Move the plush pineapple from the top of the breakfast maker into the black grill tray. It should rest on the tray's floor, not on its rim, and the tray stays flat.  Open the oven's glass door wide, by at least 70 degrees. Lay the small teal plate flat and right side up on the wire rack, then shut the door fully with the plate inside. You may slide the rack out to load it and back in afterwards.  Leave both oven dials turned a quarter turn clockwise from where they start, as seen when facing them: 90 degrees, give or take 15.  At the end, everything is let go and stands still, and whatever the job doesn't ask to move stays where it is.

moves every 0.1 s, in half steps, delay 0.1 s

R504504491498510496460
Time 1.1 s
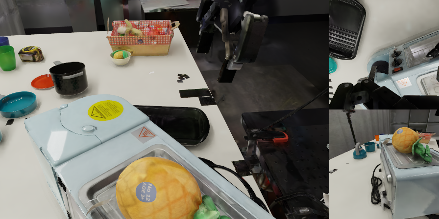C537 R516549347482598501526506403088e640446358

R506508480495522492460
R515516455491548480460
R522522433487568472460
R522526414487586465460
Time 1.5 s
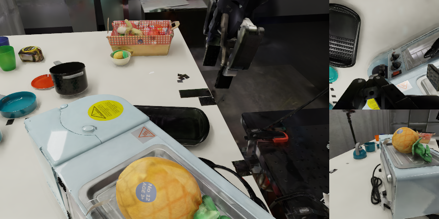C537 R518551343486599500512502401060e638446357

R522528407484596461465
R520532403484602459474
R518532405482604458484
R516538413484596459494
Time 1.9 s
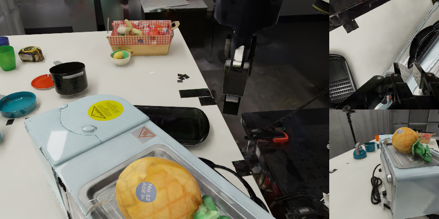C537 R523556329503600494464495407022e630443354

R514542419484588461500
R509552442488564471500
R504562460492544478500
R496556476496526488500
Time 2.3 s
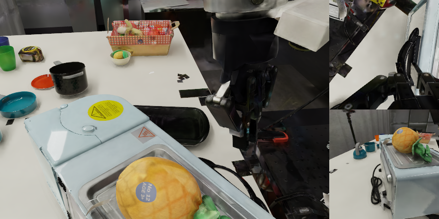C537 R526563319515597483430499429019e619441351

R491548487498514496500
R491530492498508499500
R492516495499506502500
R492506495499506502500
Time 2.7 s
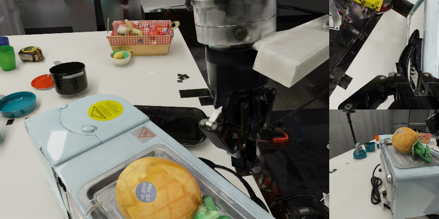C537 R526569317518596481425501434019e612440351

R492500495501506503500
R493500496
R493500496
R495500497
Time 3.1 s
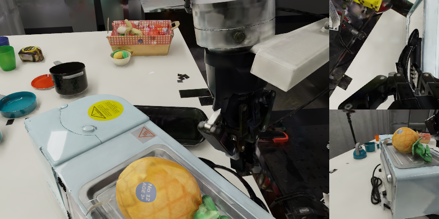C537 R526570317518596481424501435019e612440350

hold
hold
hold
hold
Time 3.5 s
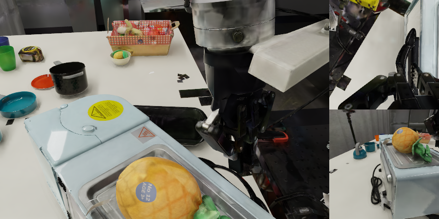C537 R525570316517597481423501436019e611440350

hold
R501508498
R499516497
R501524498
R503530499
R504530500
R504528500
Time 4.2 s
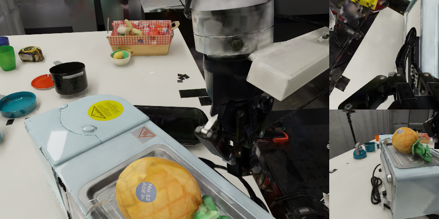C537 R525573316517597481423500436019e610440350

R505524503
R507522504
R508518505
R510516506
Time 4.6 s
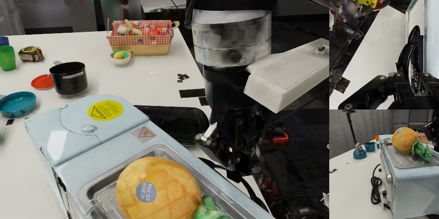C537 R525576317517597481422501437019e608440349

R512512508493496500500
R512510508487494499500
R521512519471492498500
R533516531456492495500
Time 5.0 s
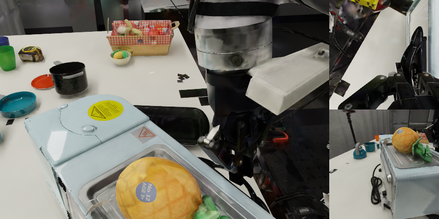C537 R527577317517596477422499437019e607440350

R547526545438490493500
R558532550427486491500
R561540549422482495500
R558548547422480500500
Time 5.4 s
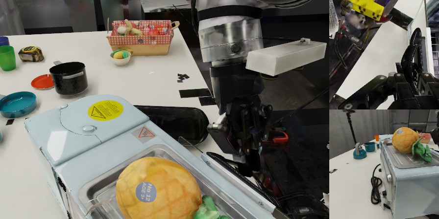C537 R533581323520585451424482438019e603440354

R551556540432482513500
R542560534441484526500
R534564529447488537500
R530568524451492542500
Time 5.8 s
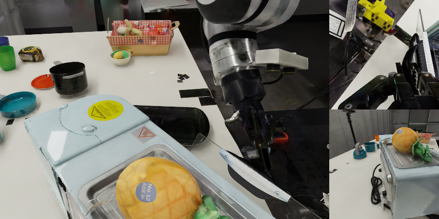C537 R541588330519566427431456443019e588443359

R522558517461494539500
R516548513468496532500
R504528505477496521500
R492510502485496512500
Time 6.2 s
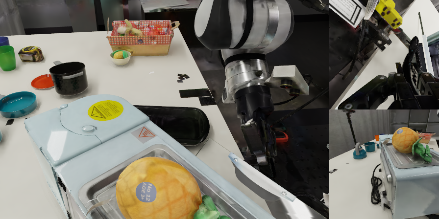C537 R547598333510555417441436451019e573448364

R484498499490496508500
R483490496491498506500
R482486495493498507500
R482484495492498505500
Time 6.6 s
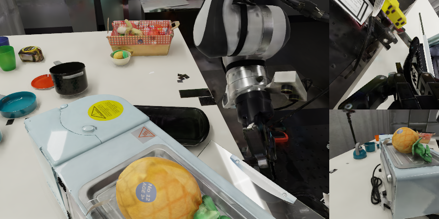C537 R547600334509553416443433452019e568451365

R483488496495500504500
R487492499
R493498500
R493498500
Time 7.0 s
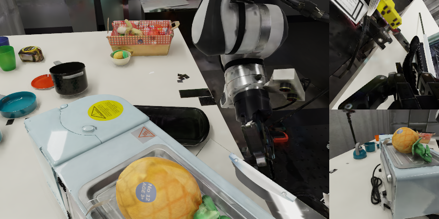C537 R546598333509551414444431454019e568451365

R494500501
R494500501
R494500501
R494500501
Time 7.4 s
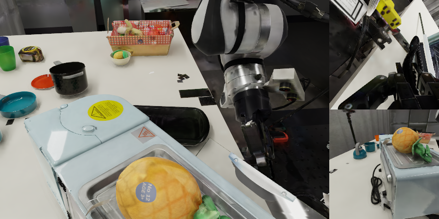C537 R546598333509551414445431454019e568451365

R494500501
R494500501
R494500501
R494500501
R494500501
R493496507
R493492515
R487478527506500499500
R483466541509502497500
R465440544526508488500
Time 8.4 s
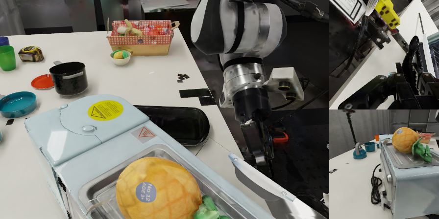C537 R545597334509550414445431454019e570450365

R452414538541512481500
R439394525557516477500
R430384512567516477500
R427406529561514487500
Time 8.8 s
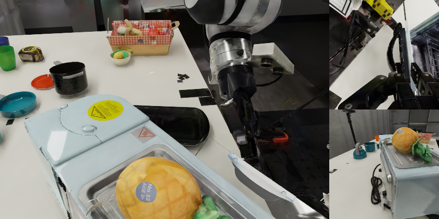C537 R535587339511562422436445447019e583444363

R426438552550510496500
R419486593531506508500
R411526623519500512500
R402552644510496514500
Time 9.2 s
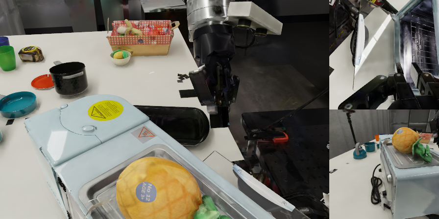C537 R522574342507576435434455440019e600440359

R398566655508490517500
R393572655503488518500
R390568645500486519500
R389566640497486519500
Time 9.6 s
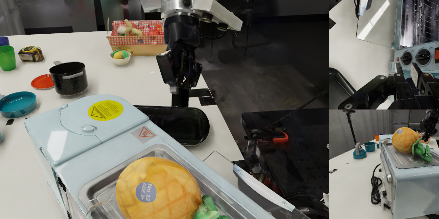C537 R503577364497578438441449438019e583444363

R389564640497486519500
R395568642496486521500
R400572645493488522500
R405578648493488522500
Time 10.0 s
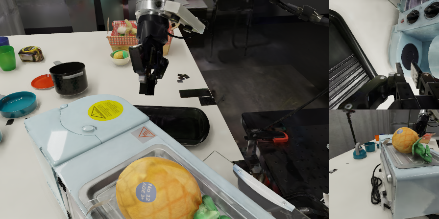C537 R487582381492577437450442436019e566452369

R406582649493488522500
R406584649495486523500
R406586646494486525500
R405586644494488525500
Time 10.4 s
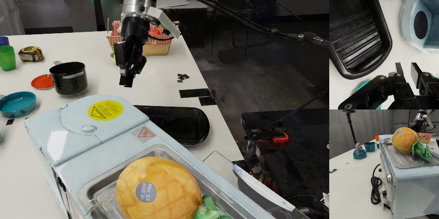C537 R470590404484574435463434434019e551470382

R408584643492488523500
R423586624493490519500
R437588605494492517500
R462580573495494511500
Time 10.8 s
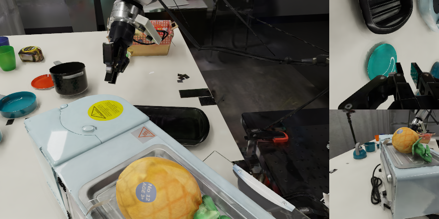C537 R458598420480571432473429434019e545488394

R480570549496496507500
R494548532
R501530524
R506518523
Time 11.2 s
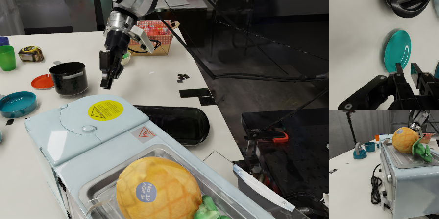C537 R452607427479568430479427435019e543504401

R512512522
R515512521
R518516521
R517516518
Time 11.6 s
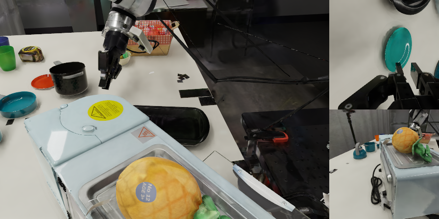C537 R450607427478568430480427434019e542506401

R514512511
R508508505
R503502499
R500500496
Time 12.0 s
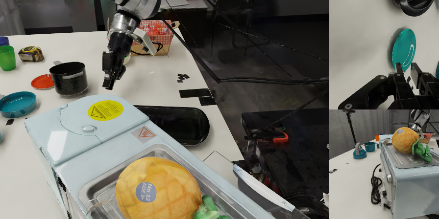C537 R453609430477567429479426437019e544507403

R500498496
hold
hold
hold
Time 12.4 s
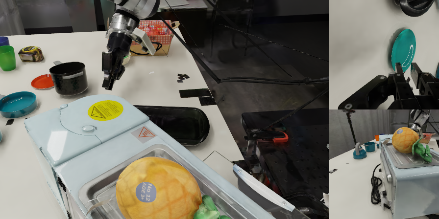C537 R452609429478567430479426436019e544507403

R502508497
R500516496
R499532490
R499548487
R495558485
R491560487
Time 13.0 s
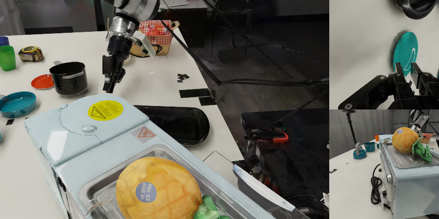C537 R453611428479567429479426436019e543508403

R487548494
R484536492505502503500
R482526491505502503500
R482518491504502505500
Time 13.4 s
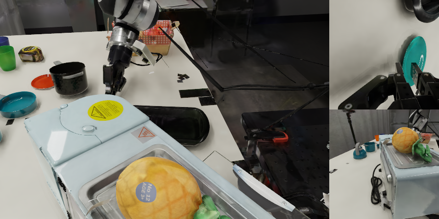C537 R453618425480567428478426437019e542512403

R482514491504502505500
R485512490504504505500
R486512489504504505500
R489512488505504503500
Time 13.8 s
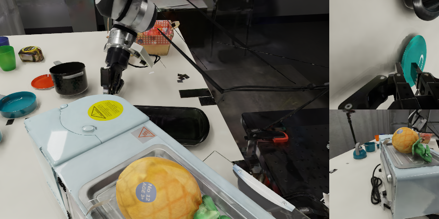C537 R452618423480567429479426436019e542512402

R490512486503504502500
R491510485502504504500
R493508488502504504500
R496508495502506504500
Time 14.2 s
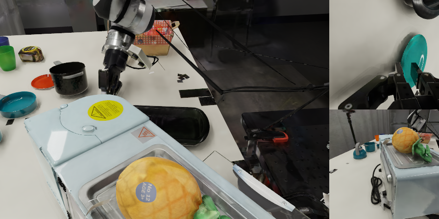C537 R450619421480568429479426436019e541512401

R497506498502506504500
R498504499502506504500
R498504499502506504500
R498504499502506504500
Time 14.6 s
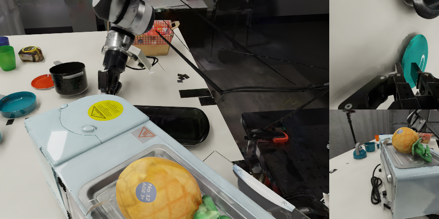C537 R450620421480568429479427435019e541512401

R498504499
R499504497
R502502497
R502502497
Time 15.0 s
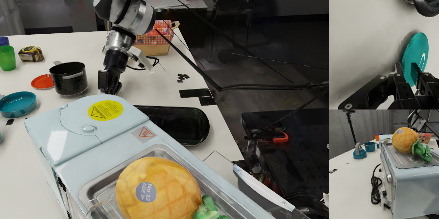C537 R450620421478568430478427435019e541510400

R502502497
R502502497
hold
hold
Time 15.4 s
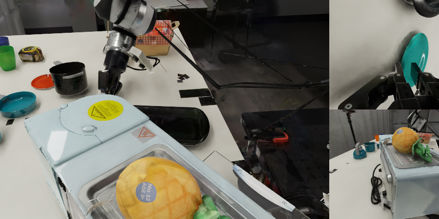C537 R450620421477568431478427435019e541509400

hold
R499502494
R498502489
R498504489
R498508492
R499508494500500500480
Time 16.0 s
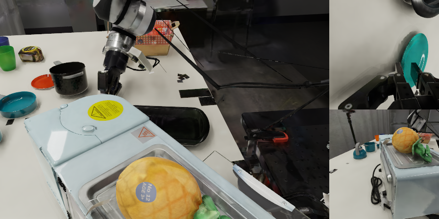C537 R450620420477568430479427435019e541509400

R499508497500500500481
R498506499500500500483
R496500502500500500493
R495502504500500500493
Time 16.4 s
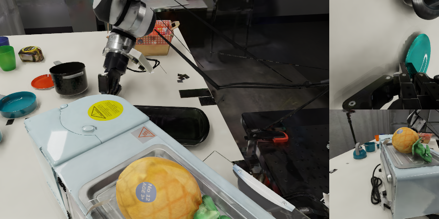C537 R450621419478568430478427435007e540509399

R495502504500500500493
R495502504
R495502504
R495502504
R495502504
R495502504
R495502504
R498502503
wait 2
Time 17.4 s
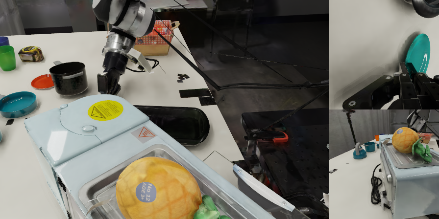C537 R449620419477568430479427435006e540509399

hold
hold
R503502502
R503502502
hold
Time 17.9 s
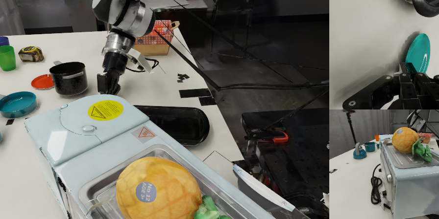C537 R449620419477568430479427435006e540510400

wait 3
R505498508
R506494516
R513484532
R517474547
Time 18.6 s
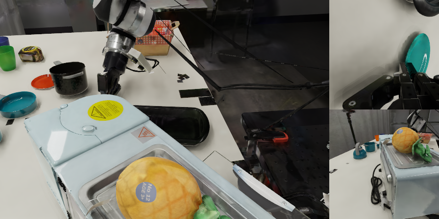C537 R449620420477568430478427436006e541510400

R521454552498498499494
R521438552494498501494
R518404535484498502495
R511374519477500506500
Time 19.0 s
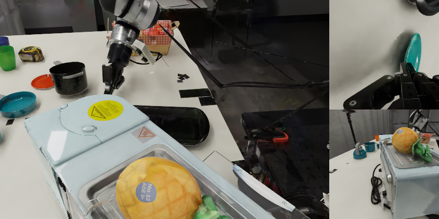C537 R452616428476567430479426436004e543510404

R517364492474500507500
R523358467471502508500
R548380426476504508497
R572404392478506508497
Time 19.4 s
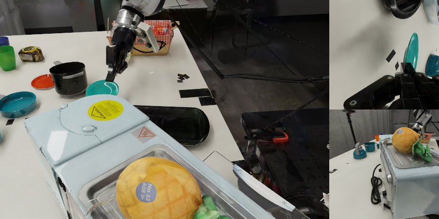C537 R455602431474560424480420444003e547506407

R604422357481506507497
R626434338486508507497
R644440321488510507497
R665450306488510504497
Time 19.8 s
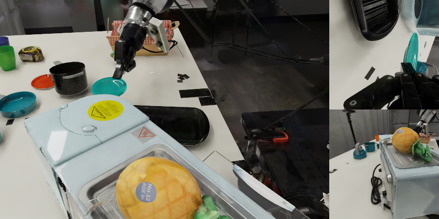C537 R464594419472553420483415450003e551489403

R686464289487512501497
R698478280487512499497
R703486281488514497497
R697484287491514499497
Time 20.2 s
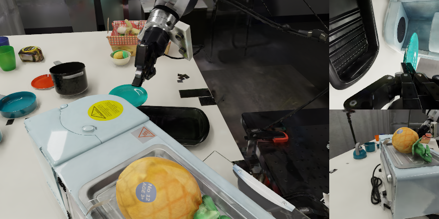C537 R482590398469548418483412455003e559470395

R679474303498514503497
R662464319501514506497
R652460327503514507497
R649462332505514508497
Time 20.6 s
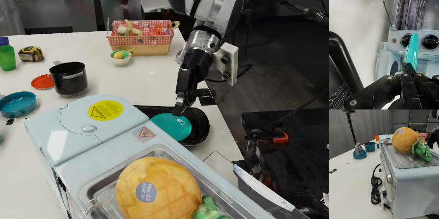C537 R507592371466544417479410462003e568458386

R633468338506512506497
R618476343508512505497
R583484356508508505497
R558490366509506504497
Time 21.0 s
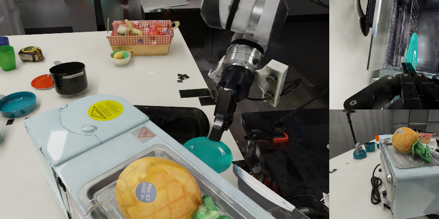C537 R524591349461542418478409464003e575450377

R535494397509504504497
R524494423511502502497
R519492455509502504497
R515488476508502505497
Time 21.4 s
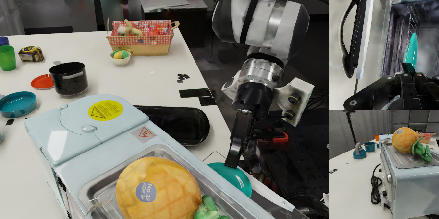C537 R528592334461543419477410463003e576448371

R515486488507502504497
R514486493507504504497
R514486493507504504497
R514486493507504504497
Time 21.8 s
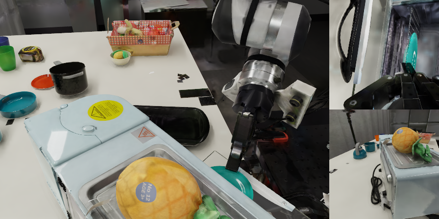C537 R528592333461544419477410462003e577447370

R514486493507502504497
R509486494505500503497
R501488498
R497492501
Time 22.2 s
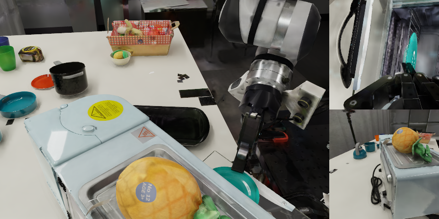C537 R530591332459545421478411460003e579446368

R496496502
R496500502
R497504501
R497504501
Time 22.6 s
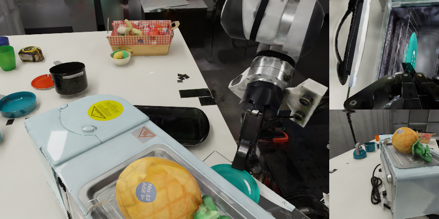C537 R530590332459546421479411459003e582445366

R497504501
R497504501
R497504501
R497504501
R497504501
R497504501
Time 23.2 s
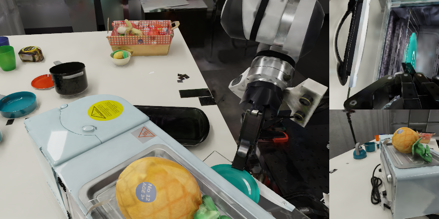C537 R530590332459546421479411460003e582445366

R497504501
R497504501
hold
hold
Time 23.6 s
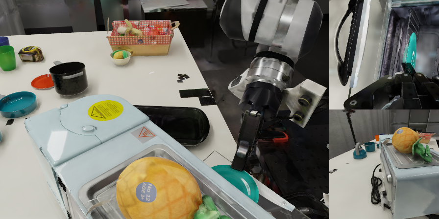C537 R530591332459546421478411460003e581445367

hold
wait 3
R494498491
R486500484499500502497
R468502468496500502497
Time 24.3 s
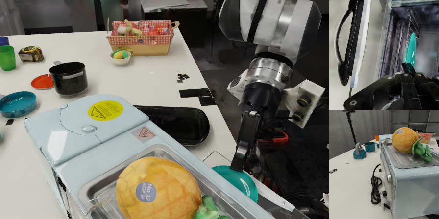C537 R529591332459546421478411460003e580446367

R452506453495500504497
R442508442492500505497
R438512434492498505497
R439512439492500505497
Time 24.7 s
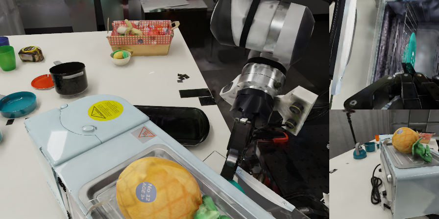C537 R523591326458544420479410462003e576447366

R445512448495500504497
R461510465
R465510473
R468510479
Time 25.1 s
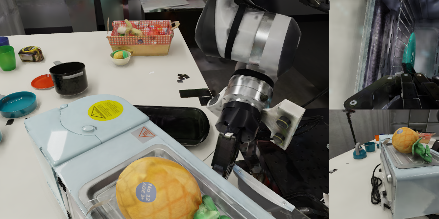C537 R516592318459541419480409464003e570449365

R470510481
R476510485
R481510485
R481510488
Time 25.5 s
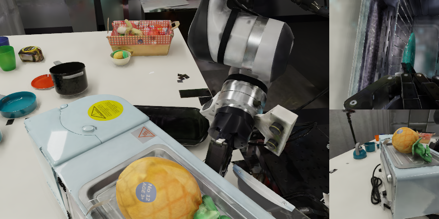C537 R512593316459540418480408465003e568451364

R481510488
R481510488
R487510491
R490510494
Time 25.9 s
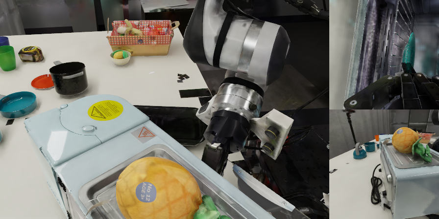C537 R510593314459540418480408465003e566452364

R491512496
R492510497503502502514
R494508498503502502508
R496506500502500504507
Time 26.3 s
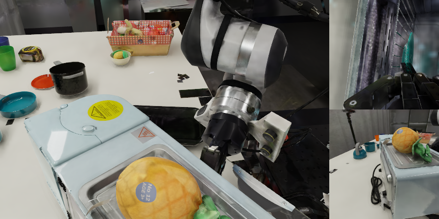C537 R509594313459540418480409465004e565452364

R496504500
R496504500
R497502501
hold
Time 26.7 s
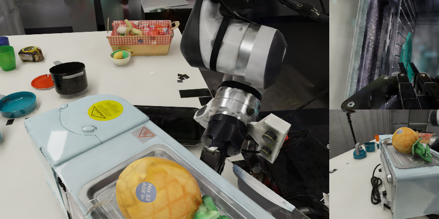C537 R509595313458540419481409464011e564453364

hold
hold
hold
hold
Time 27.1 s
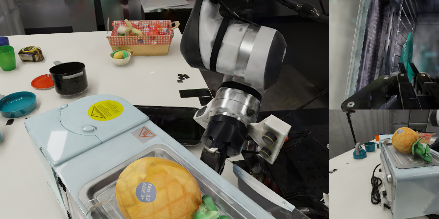C537 R509595313458541419481409464011e564453364

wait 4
R503498507
R505498510
R516496527499502494500
R525492542498502489500
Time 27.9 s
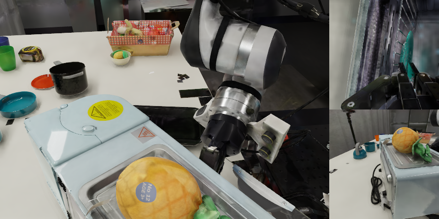C537 R508595314457541419481409464011e564453365

R540482566492504469500
R551472587488506449500
R556458605484510425500
R558448616484512411500
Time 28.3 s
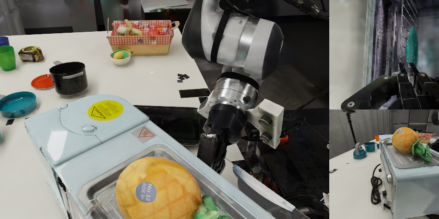C537 R512595323462544418466411469011e567452368

R550460622486514400489
R535476627492514395489
R515508628495514392491
R500536626498512392500
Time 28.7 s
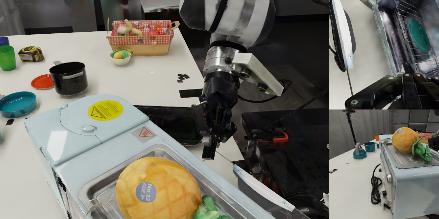C537 R518592343480554418427436476000e573449370

R494564601498510399500
R494590579496508407500
R504608538495508423500
R511618509495506437500
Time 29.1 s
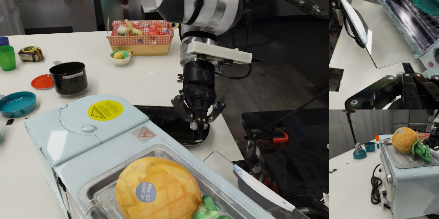C537 R516599359499560420405475482000e566455377

R517598492495504452500
R519574489497500465500
R515542495499498476500
R512518503501498484500
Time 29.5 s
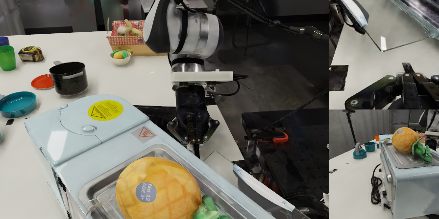C537 R516613358507557418401494487000e554466382

R513502506501498487500
R516496505502498489500
R517496504502496489500
R518496505502496489500
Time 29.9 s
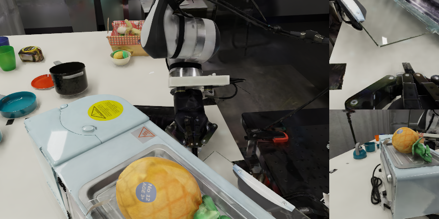C537 R515615358508557418401496487000e552469382

R516494501501496491500
R512492500500498493500
R507492497
R503492499
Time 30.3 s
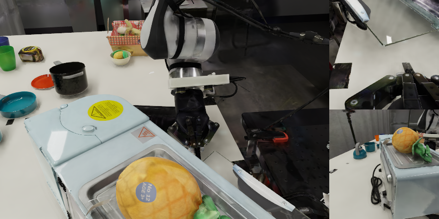C537 R517615359511558419401500486000e551469381

R501494498
R500494500
R500496500
hold
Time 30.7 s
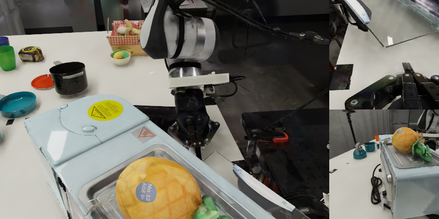C537 R518615358512557419401501486000e551469381

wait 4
R508500491
R515500484
R529498466
R540494452
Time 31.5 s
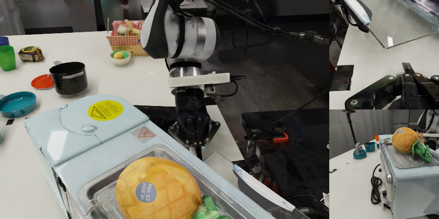C537 R518615358513557419401501486000e552468381

R535482449498508503500
R528472454497514505500
R510452466496526507500
R496436476493536507500
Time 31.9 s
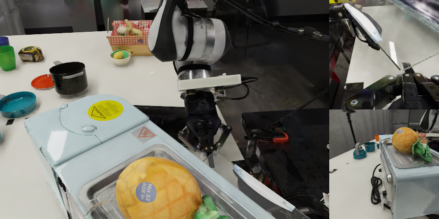C537 R524612351512554417401503488000e554465379

R486418474488546507500
R483404468483552508500
R475398458478554508500
R470398447477556506500
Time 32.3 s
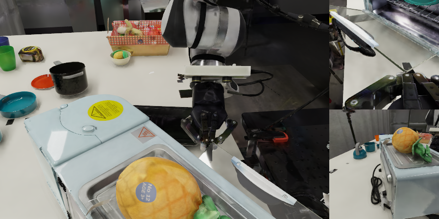C537 R521602349493549413400502509000e561458378

R457408441478556508500
R447416438480558509500
R442430439482554510500
R442442442484550511500
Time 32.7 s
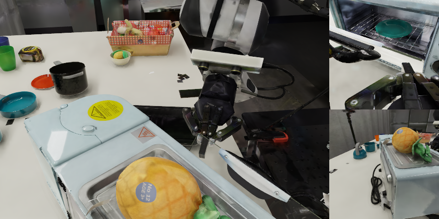C537 R514591341467539414407502536000e569452374

R450458451488540511500
R457472460494532510500
R466484468497524508500
R470490476498520506500
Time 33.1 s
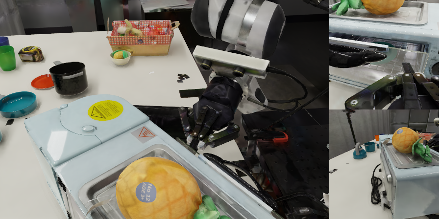C537 R507584333450531419415502553000e572449370

R478494483500514507500
R483498489501510506500
R489500495502508504500
R492502497502506504500
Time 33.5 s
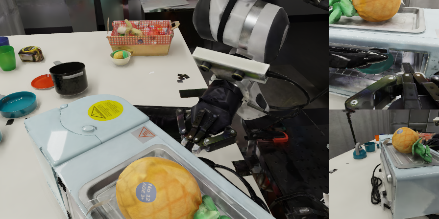C537 R505583331446529421418502557000e572449369

R492502497502506504500
R494502498502506504500
R494502498502506504500
R494502498
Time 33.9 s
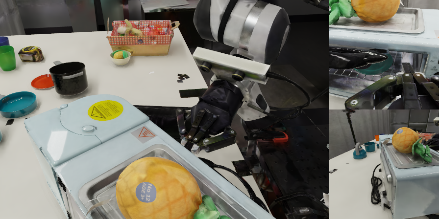C537 R504583331444529422419502559000e572449369

R495502497
R495500497
R495500497
R495500497
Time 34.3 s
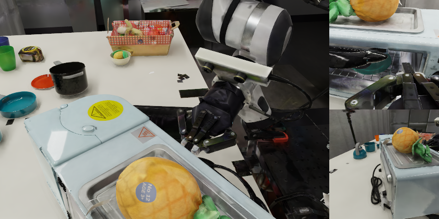C537 R504583331442528423420501560000e572449369

R495500497
R495500497
R495500497
R501500503
R506500506
R519500519
R530500531
R529504552500506500532
R523506567499514502532
R502510582496524502529
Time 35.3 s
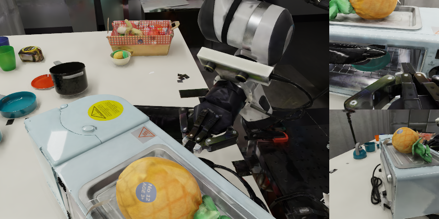C537 R505584334441529425421500562007e572449370

R485516586495532504520
R477518576495532504510
R483524560496526502500
R493522541496516500500
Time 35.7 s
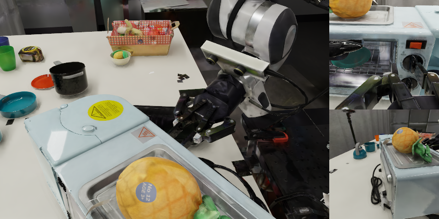C537 R502584344430527434431499572032e573450372

R499518528497510501500
R500514522
R501514520
R503514518
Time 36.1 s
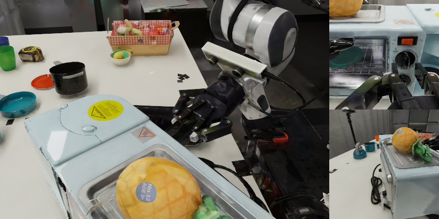C537 R501585346427526437434499575032e571451374

R503514518
R504512517
R502510511
R502506504
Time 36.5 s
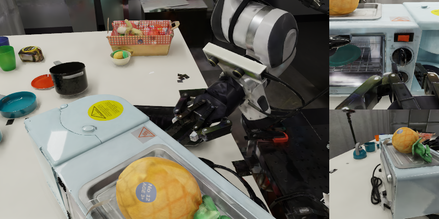C537 R501586348426526438436500577032e570452375

hold
R502498497
R502496497
R502496497
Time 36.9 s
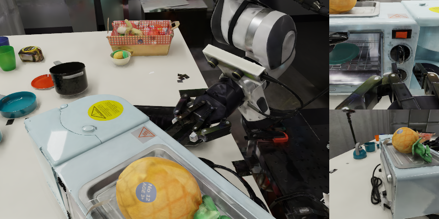C537 R501587348426525438436500577032e569452376

R501496498
hold
hold
hold
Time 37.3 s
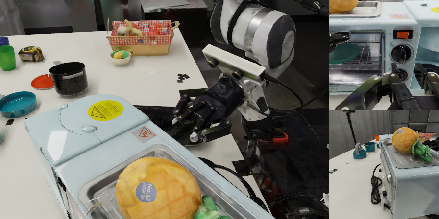C537 R501587348426525437435500576032e569452376

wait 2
R493498493
R484498485
R473498475499498497500
R463498465
R464502467
R469506471
R480510483
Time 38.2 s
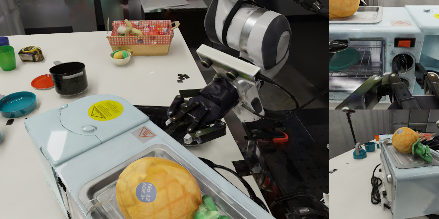C537 R498585345427524436434500575032e569452375

R488514490503504495500
R492514495503504495468
R492514495503504495468
R492516495503504495471
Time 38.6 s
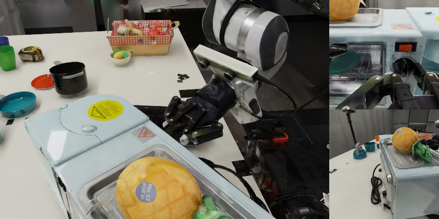C537 R496585344427523436434500575023e568452374

R493516493503502495481
R494514494503502495488
R494514494503502495488
R494514494503502495488
R494514494503502495490
R494514494503502495490
R494514494503502495490
R494514494503502495490
R493514493493502486490
R493514493484502478490
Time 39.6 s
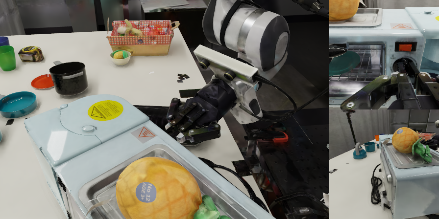C537 R496585344427523436434500575012e568452374

R493514493462500459490
R494514494445498445490
R494514494433494438490
R495514492426494434490
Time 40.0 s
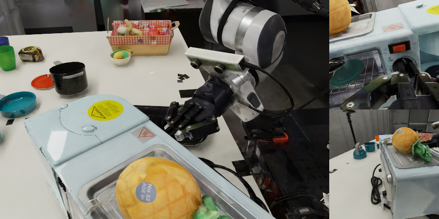C537 R496585344430524433439527574012e568453375

R497512491422494433490
R498512489417496433490
R498512489415496433490
R499510487414496435490
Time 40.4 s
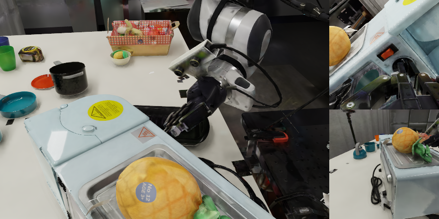C537 R496586344437521425456571556012e565456379

R500508486414496435490
R500506486414496435490
R501506484428496446490
R501504484439496458490
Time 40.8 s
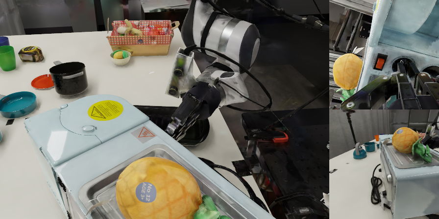C537 R495586345441510420486597522012e560463385

R503502485460494477490
R503500485476494489490
R503500485486494496514
R503500485491494499512
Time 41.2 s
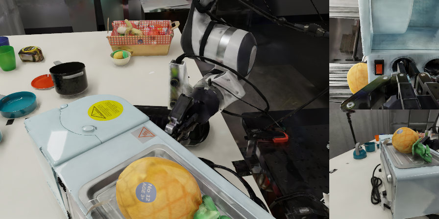C537 R495587345441503419500600503012e557467389

R503500485493494500512
R503500488494494501500
R504500493494496501500
R503498499
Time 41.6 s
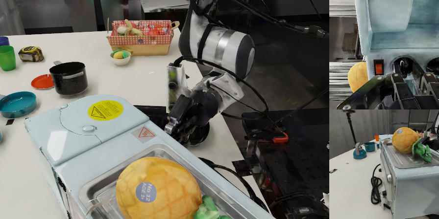C537 R495587343443501418501600501024e556468389

R503498502
R502498504
R501496506
R501496506
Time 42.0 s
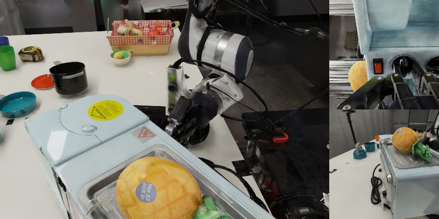C537 R496587342444500417501600499024e555469390

R501498506
R502498504
R502498504
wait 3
R508498505
R514498511
R528498523503500502500
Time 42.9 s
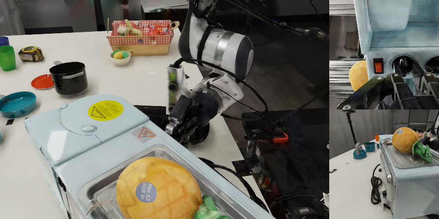C537 R496587343444500417501600499024e555469390

R538500534506500506500
R535506530525500521507
R529512521544500538507
R520520506565500554506
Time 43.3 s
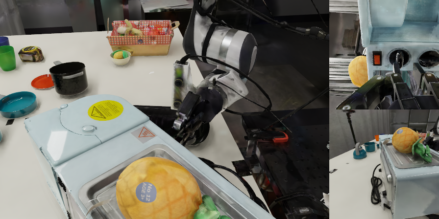C537 R500588347445501417498600502026e557469391

R513528494583498563500
R508532491592498568500
R503532488596498569500
R501532484598498570500
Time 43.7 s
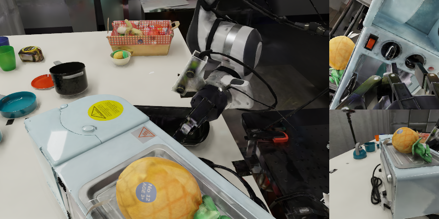C537 R502593350442513419465585539032e559466389

R503534485598498570500
R505534484598498570500
R508534488596498569500
R509530489581500555500
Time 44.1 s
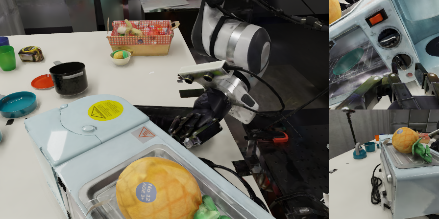C537 R500597349435525428440540569032e560462384

R510526492566500542500
R509518494544500524500
R508512495527500510500
R506508494518500502500
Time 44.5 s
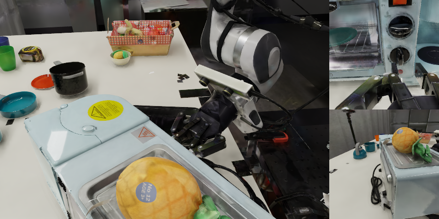C537 R501600348429529436434505575032e559462382

R506508494513502499500
R506508494511502498500
R506508494509502497500
R505504492507500497500
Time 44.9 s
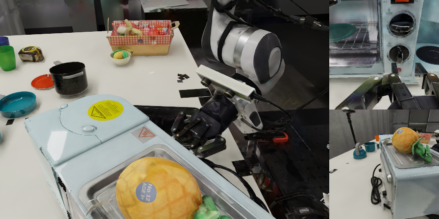C537 R501601349428530437435502576032e559461381

R504500493
hold
hold
hold
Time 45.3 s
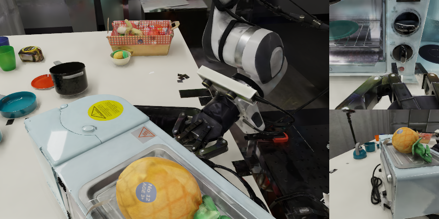C537 R501601348429532438434501575032e560460380

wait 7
R490502494
R481502488
R470502476
R461504468
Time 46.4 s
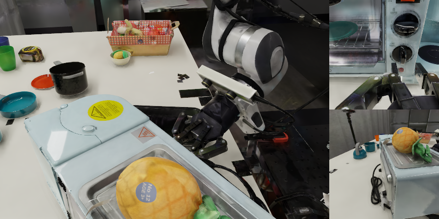C537 R501600347428532438435500576032e560460379

R465506470
R470508476
R478508486
R484510495
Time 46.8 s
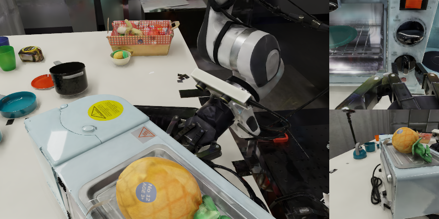C537 R497600343428532438435500576032e559460378

R489510498499500497468
R489510498499500497468
R489510498499500497471
R491508496499500497481
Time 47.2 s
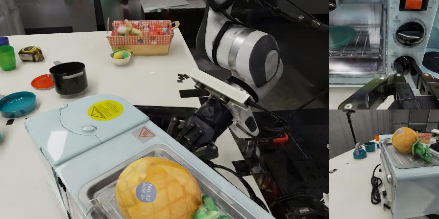C537 R496600343428532438435499576016e559460377

R492508495499498497488
R492508495499500497488
R492508495499500497488
R492508495
R492508495
R492508495
R492508495
R492508495492500490490
R492508495485500483490
R492508495471500464490
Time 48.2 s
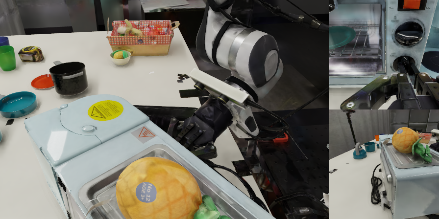C537 R496600343428532439436502577012e559460377

R492508495458498451490
R492508495448496440490
R492508495442498434490
R492508495441500433490
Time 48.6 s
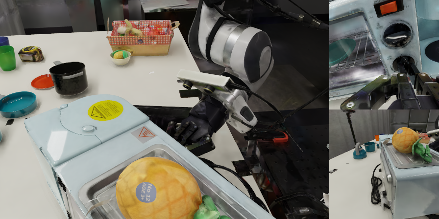C537 R496600343435534433441533574012e559460378

R493508493438502434490
R493508493435504434490
R493508493432506435490
R493508493430508436490
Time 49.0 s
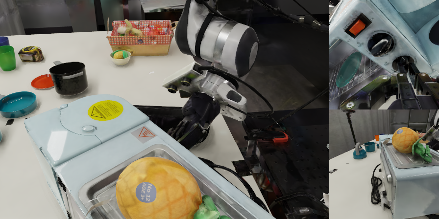C537 R496600344444535425457566562013e559461379

R493506493427510436490
R494506491427510439490
R494506491426510441490
R495506492439506454490
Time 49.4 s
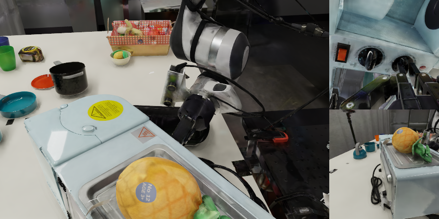C537 R496600344449525418491594534013e555467385

R495506492450504463490
R495504492468500479490
R495504492480498490490
R495504492489496495514
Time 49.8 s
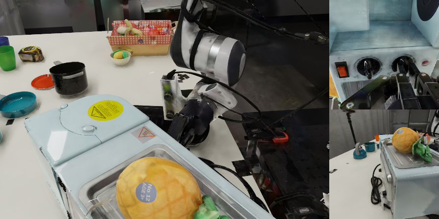C537 R496600344449516416510599513013e552472389

R495504492492496497510
R495504492494496498510
R499504494496496500500
R502498494
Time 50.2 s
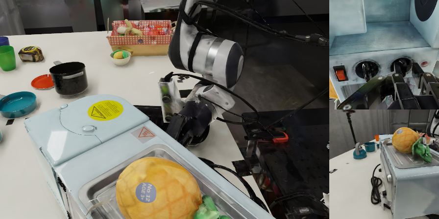C537 R495601343449515415512599511023e552473390

R502494494
R502494494
R502494494
R502494494
R502494494
R502494494
R502494494
R502494494
R502494494
R502494494
R502494494
R502494494
R502494494
R502494494
R502494494
R502494494
R502494494
R502494494
R502494494
R507494500
R512494503
R526492515498496503500
R542490527497496505500
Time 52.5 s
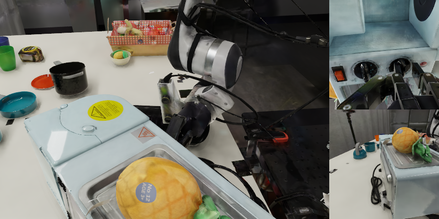C537 R495602343450515415512599510023e551474390

R552470534501482517500
R557452541504470531500
R552420538508452550500
R547398530513438565500
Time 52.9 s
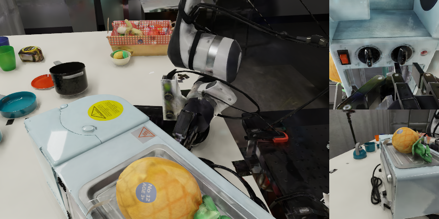C537 R501599345460512409503599512023e552474391

R544382524517428573500
R545374519518424578500
R543376511520422580540
R542380501520420580540
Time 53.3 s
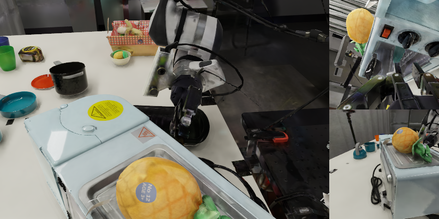C537 R506585349491510401464592512025e555470390

R537390486520418580540
R535396475518416578540
R534402469518416578540
R534406469518416578534
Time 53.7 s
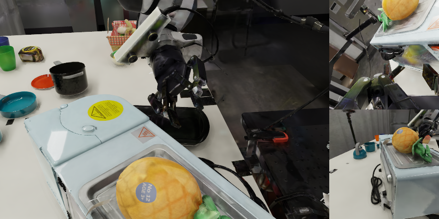C537 R508570345527524407428570497058e559461381

R535408475517416577524
R536408478517416577515
R526416474516420575506
R518426469517424573500
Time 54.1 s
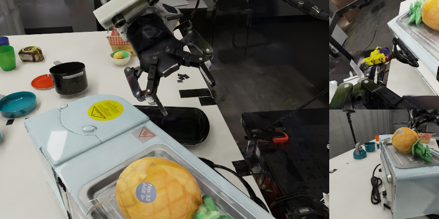C537 R509558338550546427415540466088e567452369

R494450446516432567500
R474470429513440561500
R455490411513446554500
R440504404512450548500
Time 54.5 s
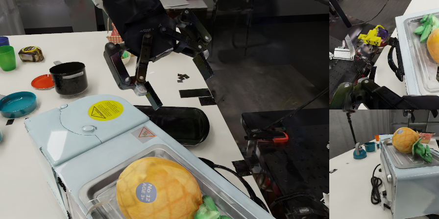C537 R506549325552569450422516440087e575446359

R432510406511452543500
R427510410510456540500
R437512436507464530500
R448512459505472522500
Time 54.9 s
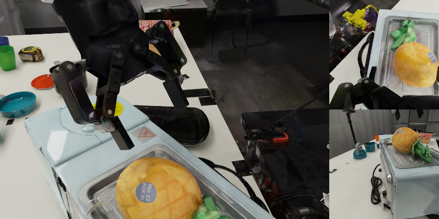C537 R496548306545583466436504423087e575447353

R467514493502482511500
R479512515501490506500
R487512527501494503500
R493510529
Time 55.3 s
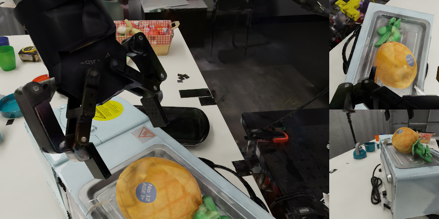C537 R491549300542586471442501418087e571448351

R496508528
R498506529
R498506525
R500504519
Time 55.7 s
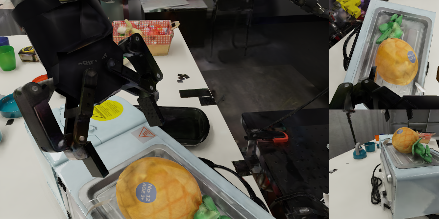C537 R490550301542586472443500418087e570449352

R502502511
R506502506
R506502502
R507502500
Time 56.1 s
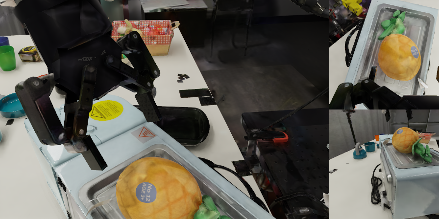C537 R490550303542586472444500417087e570449352

R507502500
R506500499
R504500500
hold
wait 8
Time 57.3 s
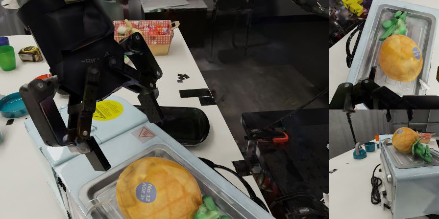C537 R490550304542586472444500417087e571449352

hold
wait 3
R496504495500488500500
R495508492500474500500
R499522487500466500500
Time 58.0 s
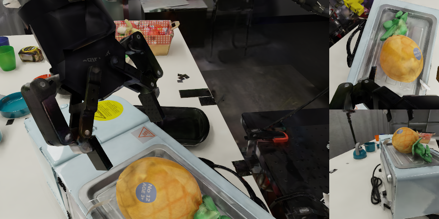C537 R491550304542587473446500416087e571449352

R503536481499462497500
R509548479500472496500
R509552479499484494500
R504544483498492496500
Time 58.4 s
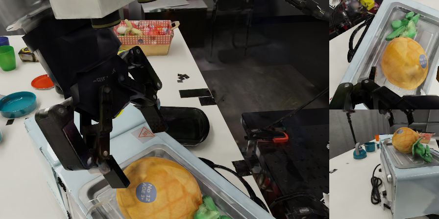C537 R494555302545587480460500408087e569450351

R503540488
R505536492
R506534490
R505530489
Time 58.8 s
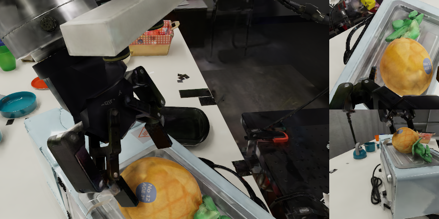C537 R495560301546586481462500408087e567451351

R505528489
R503526488
R503524488
R503524488
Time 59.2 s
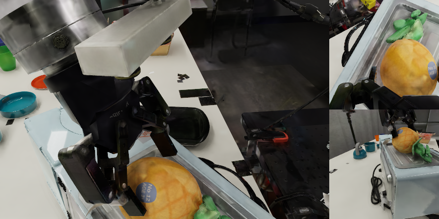C537 R497563301546587481462500408087e567451350

R500520488
R499516490
R497512491
R495508490
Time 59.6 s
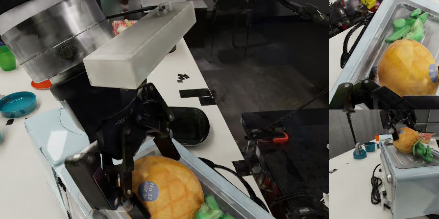C537 R498565300546587481462500407087e567451350

R495508490
R495508490
R494508491
R495506492
R493502496
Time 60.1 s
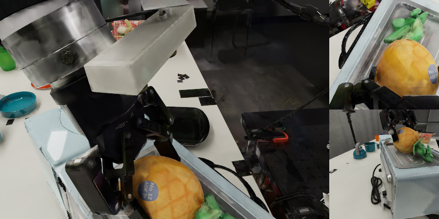C537 R498566300546587481462500407087e567451350

R493498496
R492496497
R494496498
R498496499
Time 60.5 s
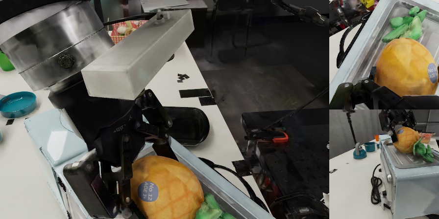C537 R497566299546587481462500407087e566451350

hold
hold
hold
hold
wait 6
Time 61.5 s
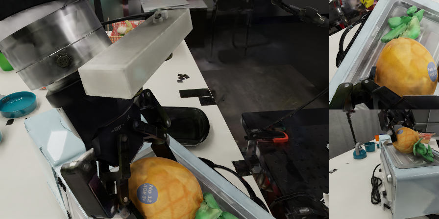C537 R497566299546587481462500407087e566451350

hold
R500498500500500500460
R500498500500500500460
R500498500500500500460
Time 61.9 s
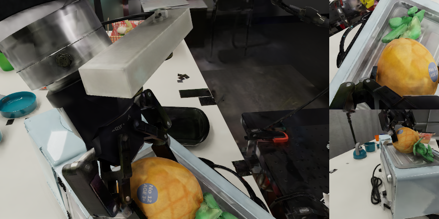C537 R497566299547586481462500407080e566451350

R501500498500500500460
R501502498500500500460
R500502500500500500460
hold
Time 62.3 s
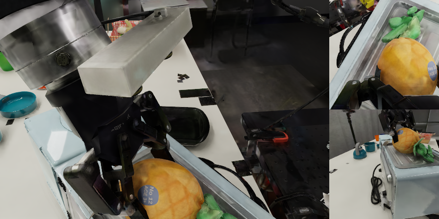C537 R497566299547586481462500407075e566451350

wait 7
R500488500
R500474500
R501444503
R500418507
R500406538502498501490
R499406568501494503490
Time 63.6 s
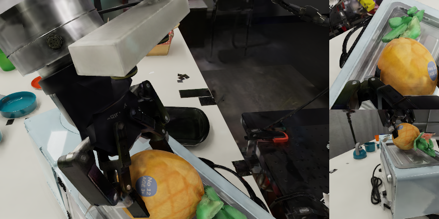C537 R497560300548586481463500407075e567451350

R497430619501488503490
R494454660501482503490
R494478691501478503490
R495490704501476503490
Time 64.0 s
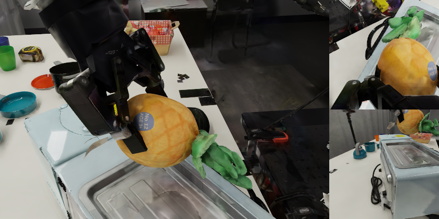C537 R495550315548586483466500406075e571448352

R497494705499474502490
R498494703502474501490
R497496698502472501490
R493500693502472501490
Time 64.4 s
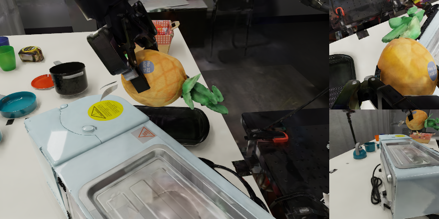C537 R494551346549586487475500403075e572448358

R490530674500474500490
R488562659500478500490
R488608637500482500490
R483644622499484502490
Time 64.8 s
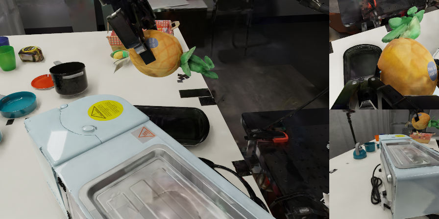C537 R494555372550586492484500401075e569450363

R482666610499484502490
R485676605501486503490
R486664591501486503490
R487650580501488503490
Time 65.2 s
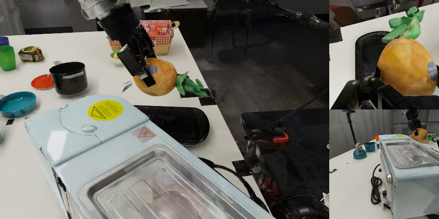C537 R493575387551586493487500401075e560456369

R486610555501488503490
R482576539500490504490
R480538523501490506490
R481514519500492507490
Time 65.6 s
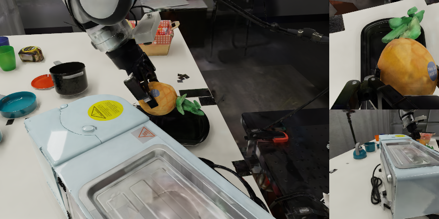C537 R494596395552585494489500401075e551466374

R485500516500492507490
R486498515501492506490
R489500514500492504490
R491500513500492504490
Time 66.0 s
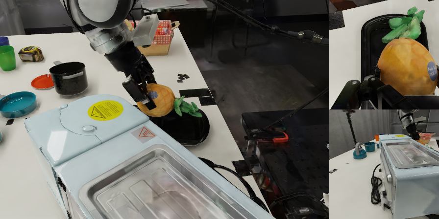C537 R493597396552585495489500401075e550467374

R494502510500494504490
R496502507
hold
hold
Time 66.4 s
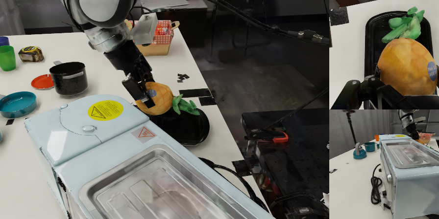C537 R491597397550586496492500400075e550467375

hold
hold
hold
hold
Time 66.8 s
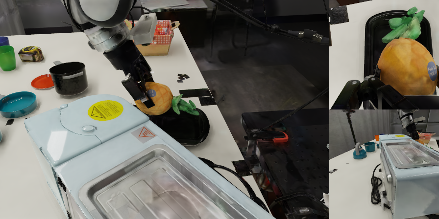C537 R491597397550586496493500400075e550467375

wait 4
R503514499
R500526500
R498544499
R497554501
R496556502
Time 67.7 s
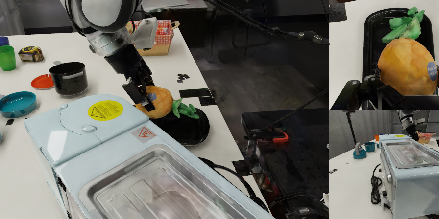C537 R491601397550587496493500400075e549468375

R496546502
R494536506
R491528506
R490522508
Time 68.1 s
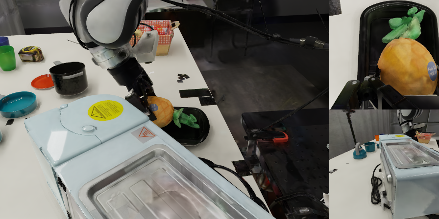C537 R492608396550586496493499400075e547471376

R490520508
R489520510
R489516510
R487516509
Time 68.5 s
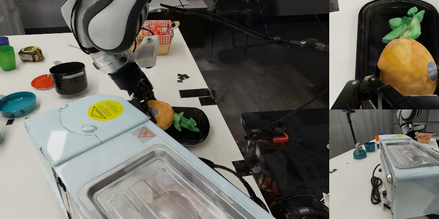C537 R492611396550587495494498400075e546473377

R489518510
R489514510
R489510510
R489504510504502498514
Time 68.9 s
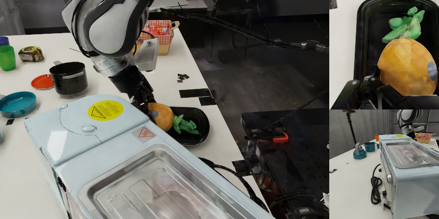C537 R492613396550587495494498400075e545474377

R489502510504502500513
R490502508504502498513
R495502504504502498507
hold
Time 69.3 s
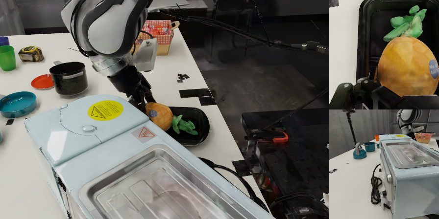C537 R491613397549587496493499400088e545475377

hold
R504496498
R504494498
R506494499
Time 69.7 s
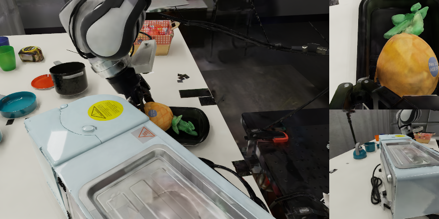C537 R490614397550587497493501400088e544475377

R504496500
R504496500
hold
hold
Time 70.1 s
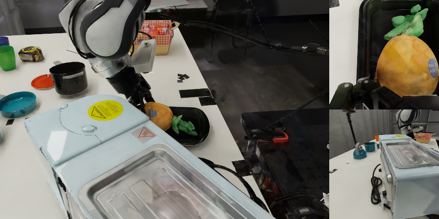C537 R491614397550586497493501400088e544475377

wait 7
R494486498
R487474499
R468444501
R452422500
R442404498
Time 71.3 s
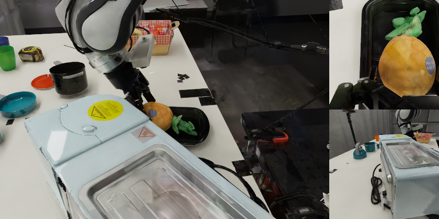C537 R489609398551586497492501400088e545474376

R437400498
R447420494
R457442493494500501500
R473474490492500502500
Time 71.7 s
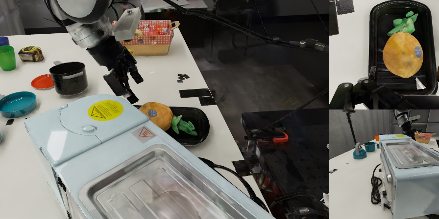C537 R481593399551586499493504400088e546472375

R483496489492500502500
R490508489492500502500
R493510488491500499500
R493510488491500499500
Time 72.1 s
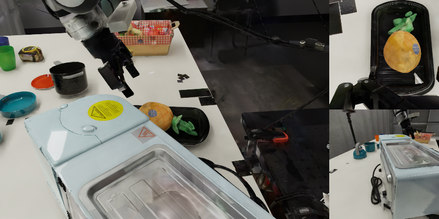C537 R479590400550586500493504400088e546472374

R491510487492500502500
R491512492493500500500
R492510495
R494508498
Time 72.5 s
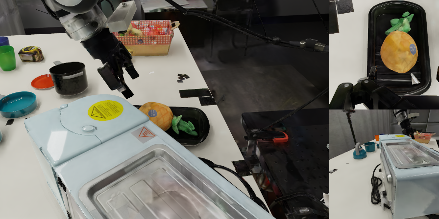C537 R479591398551586497493501400088e546472374

R496506500
hold
hold
R502496501
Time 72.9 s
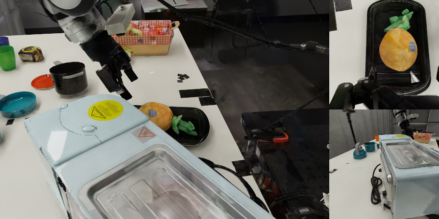C537 R478592398551586496493500400088e545473375

R503496499
hold
hold
hold
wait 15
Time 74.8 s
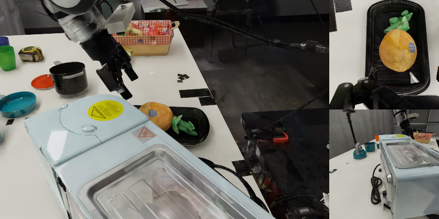C537 R478591398551586496493500400088e545473375

done
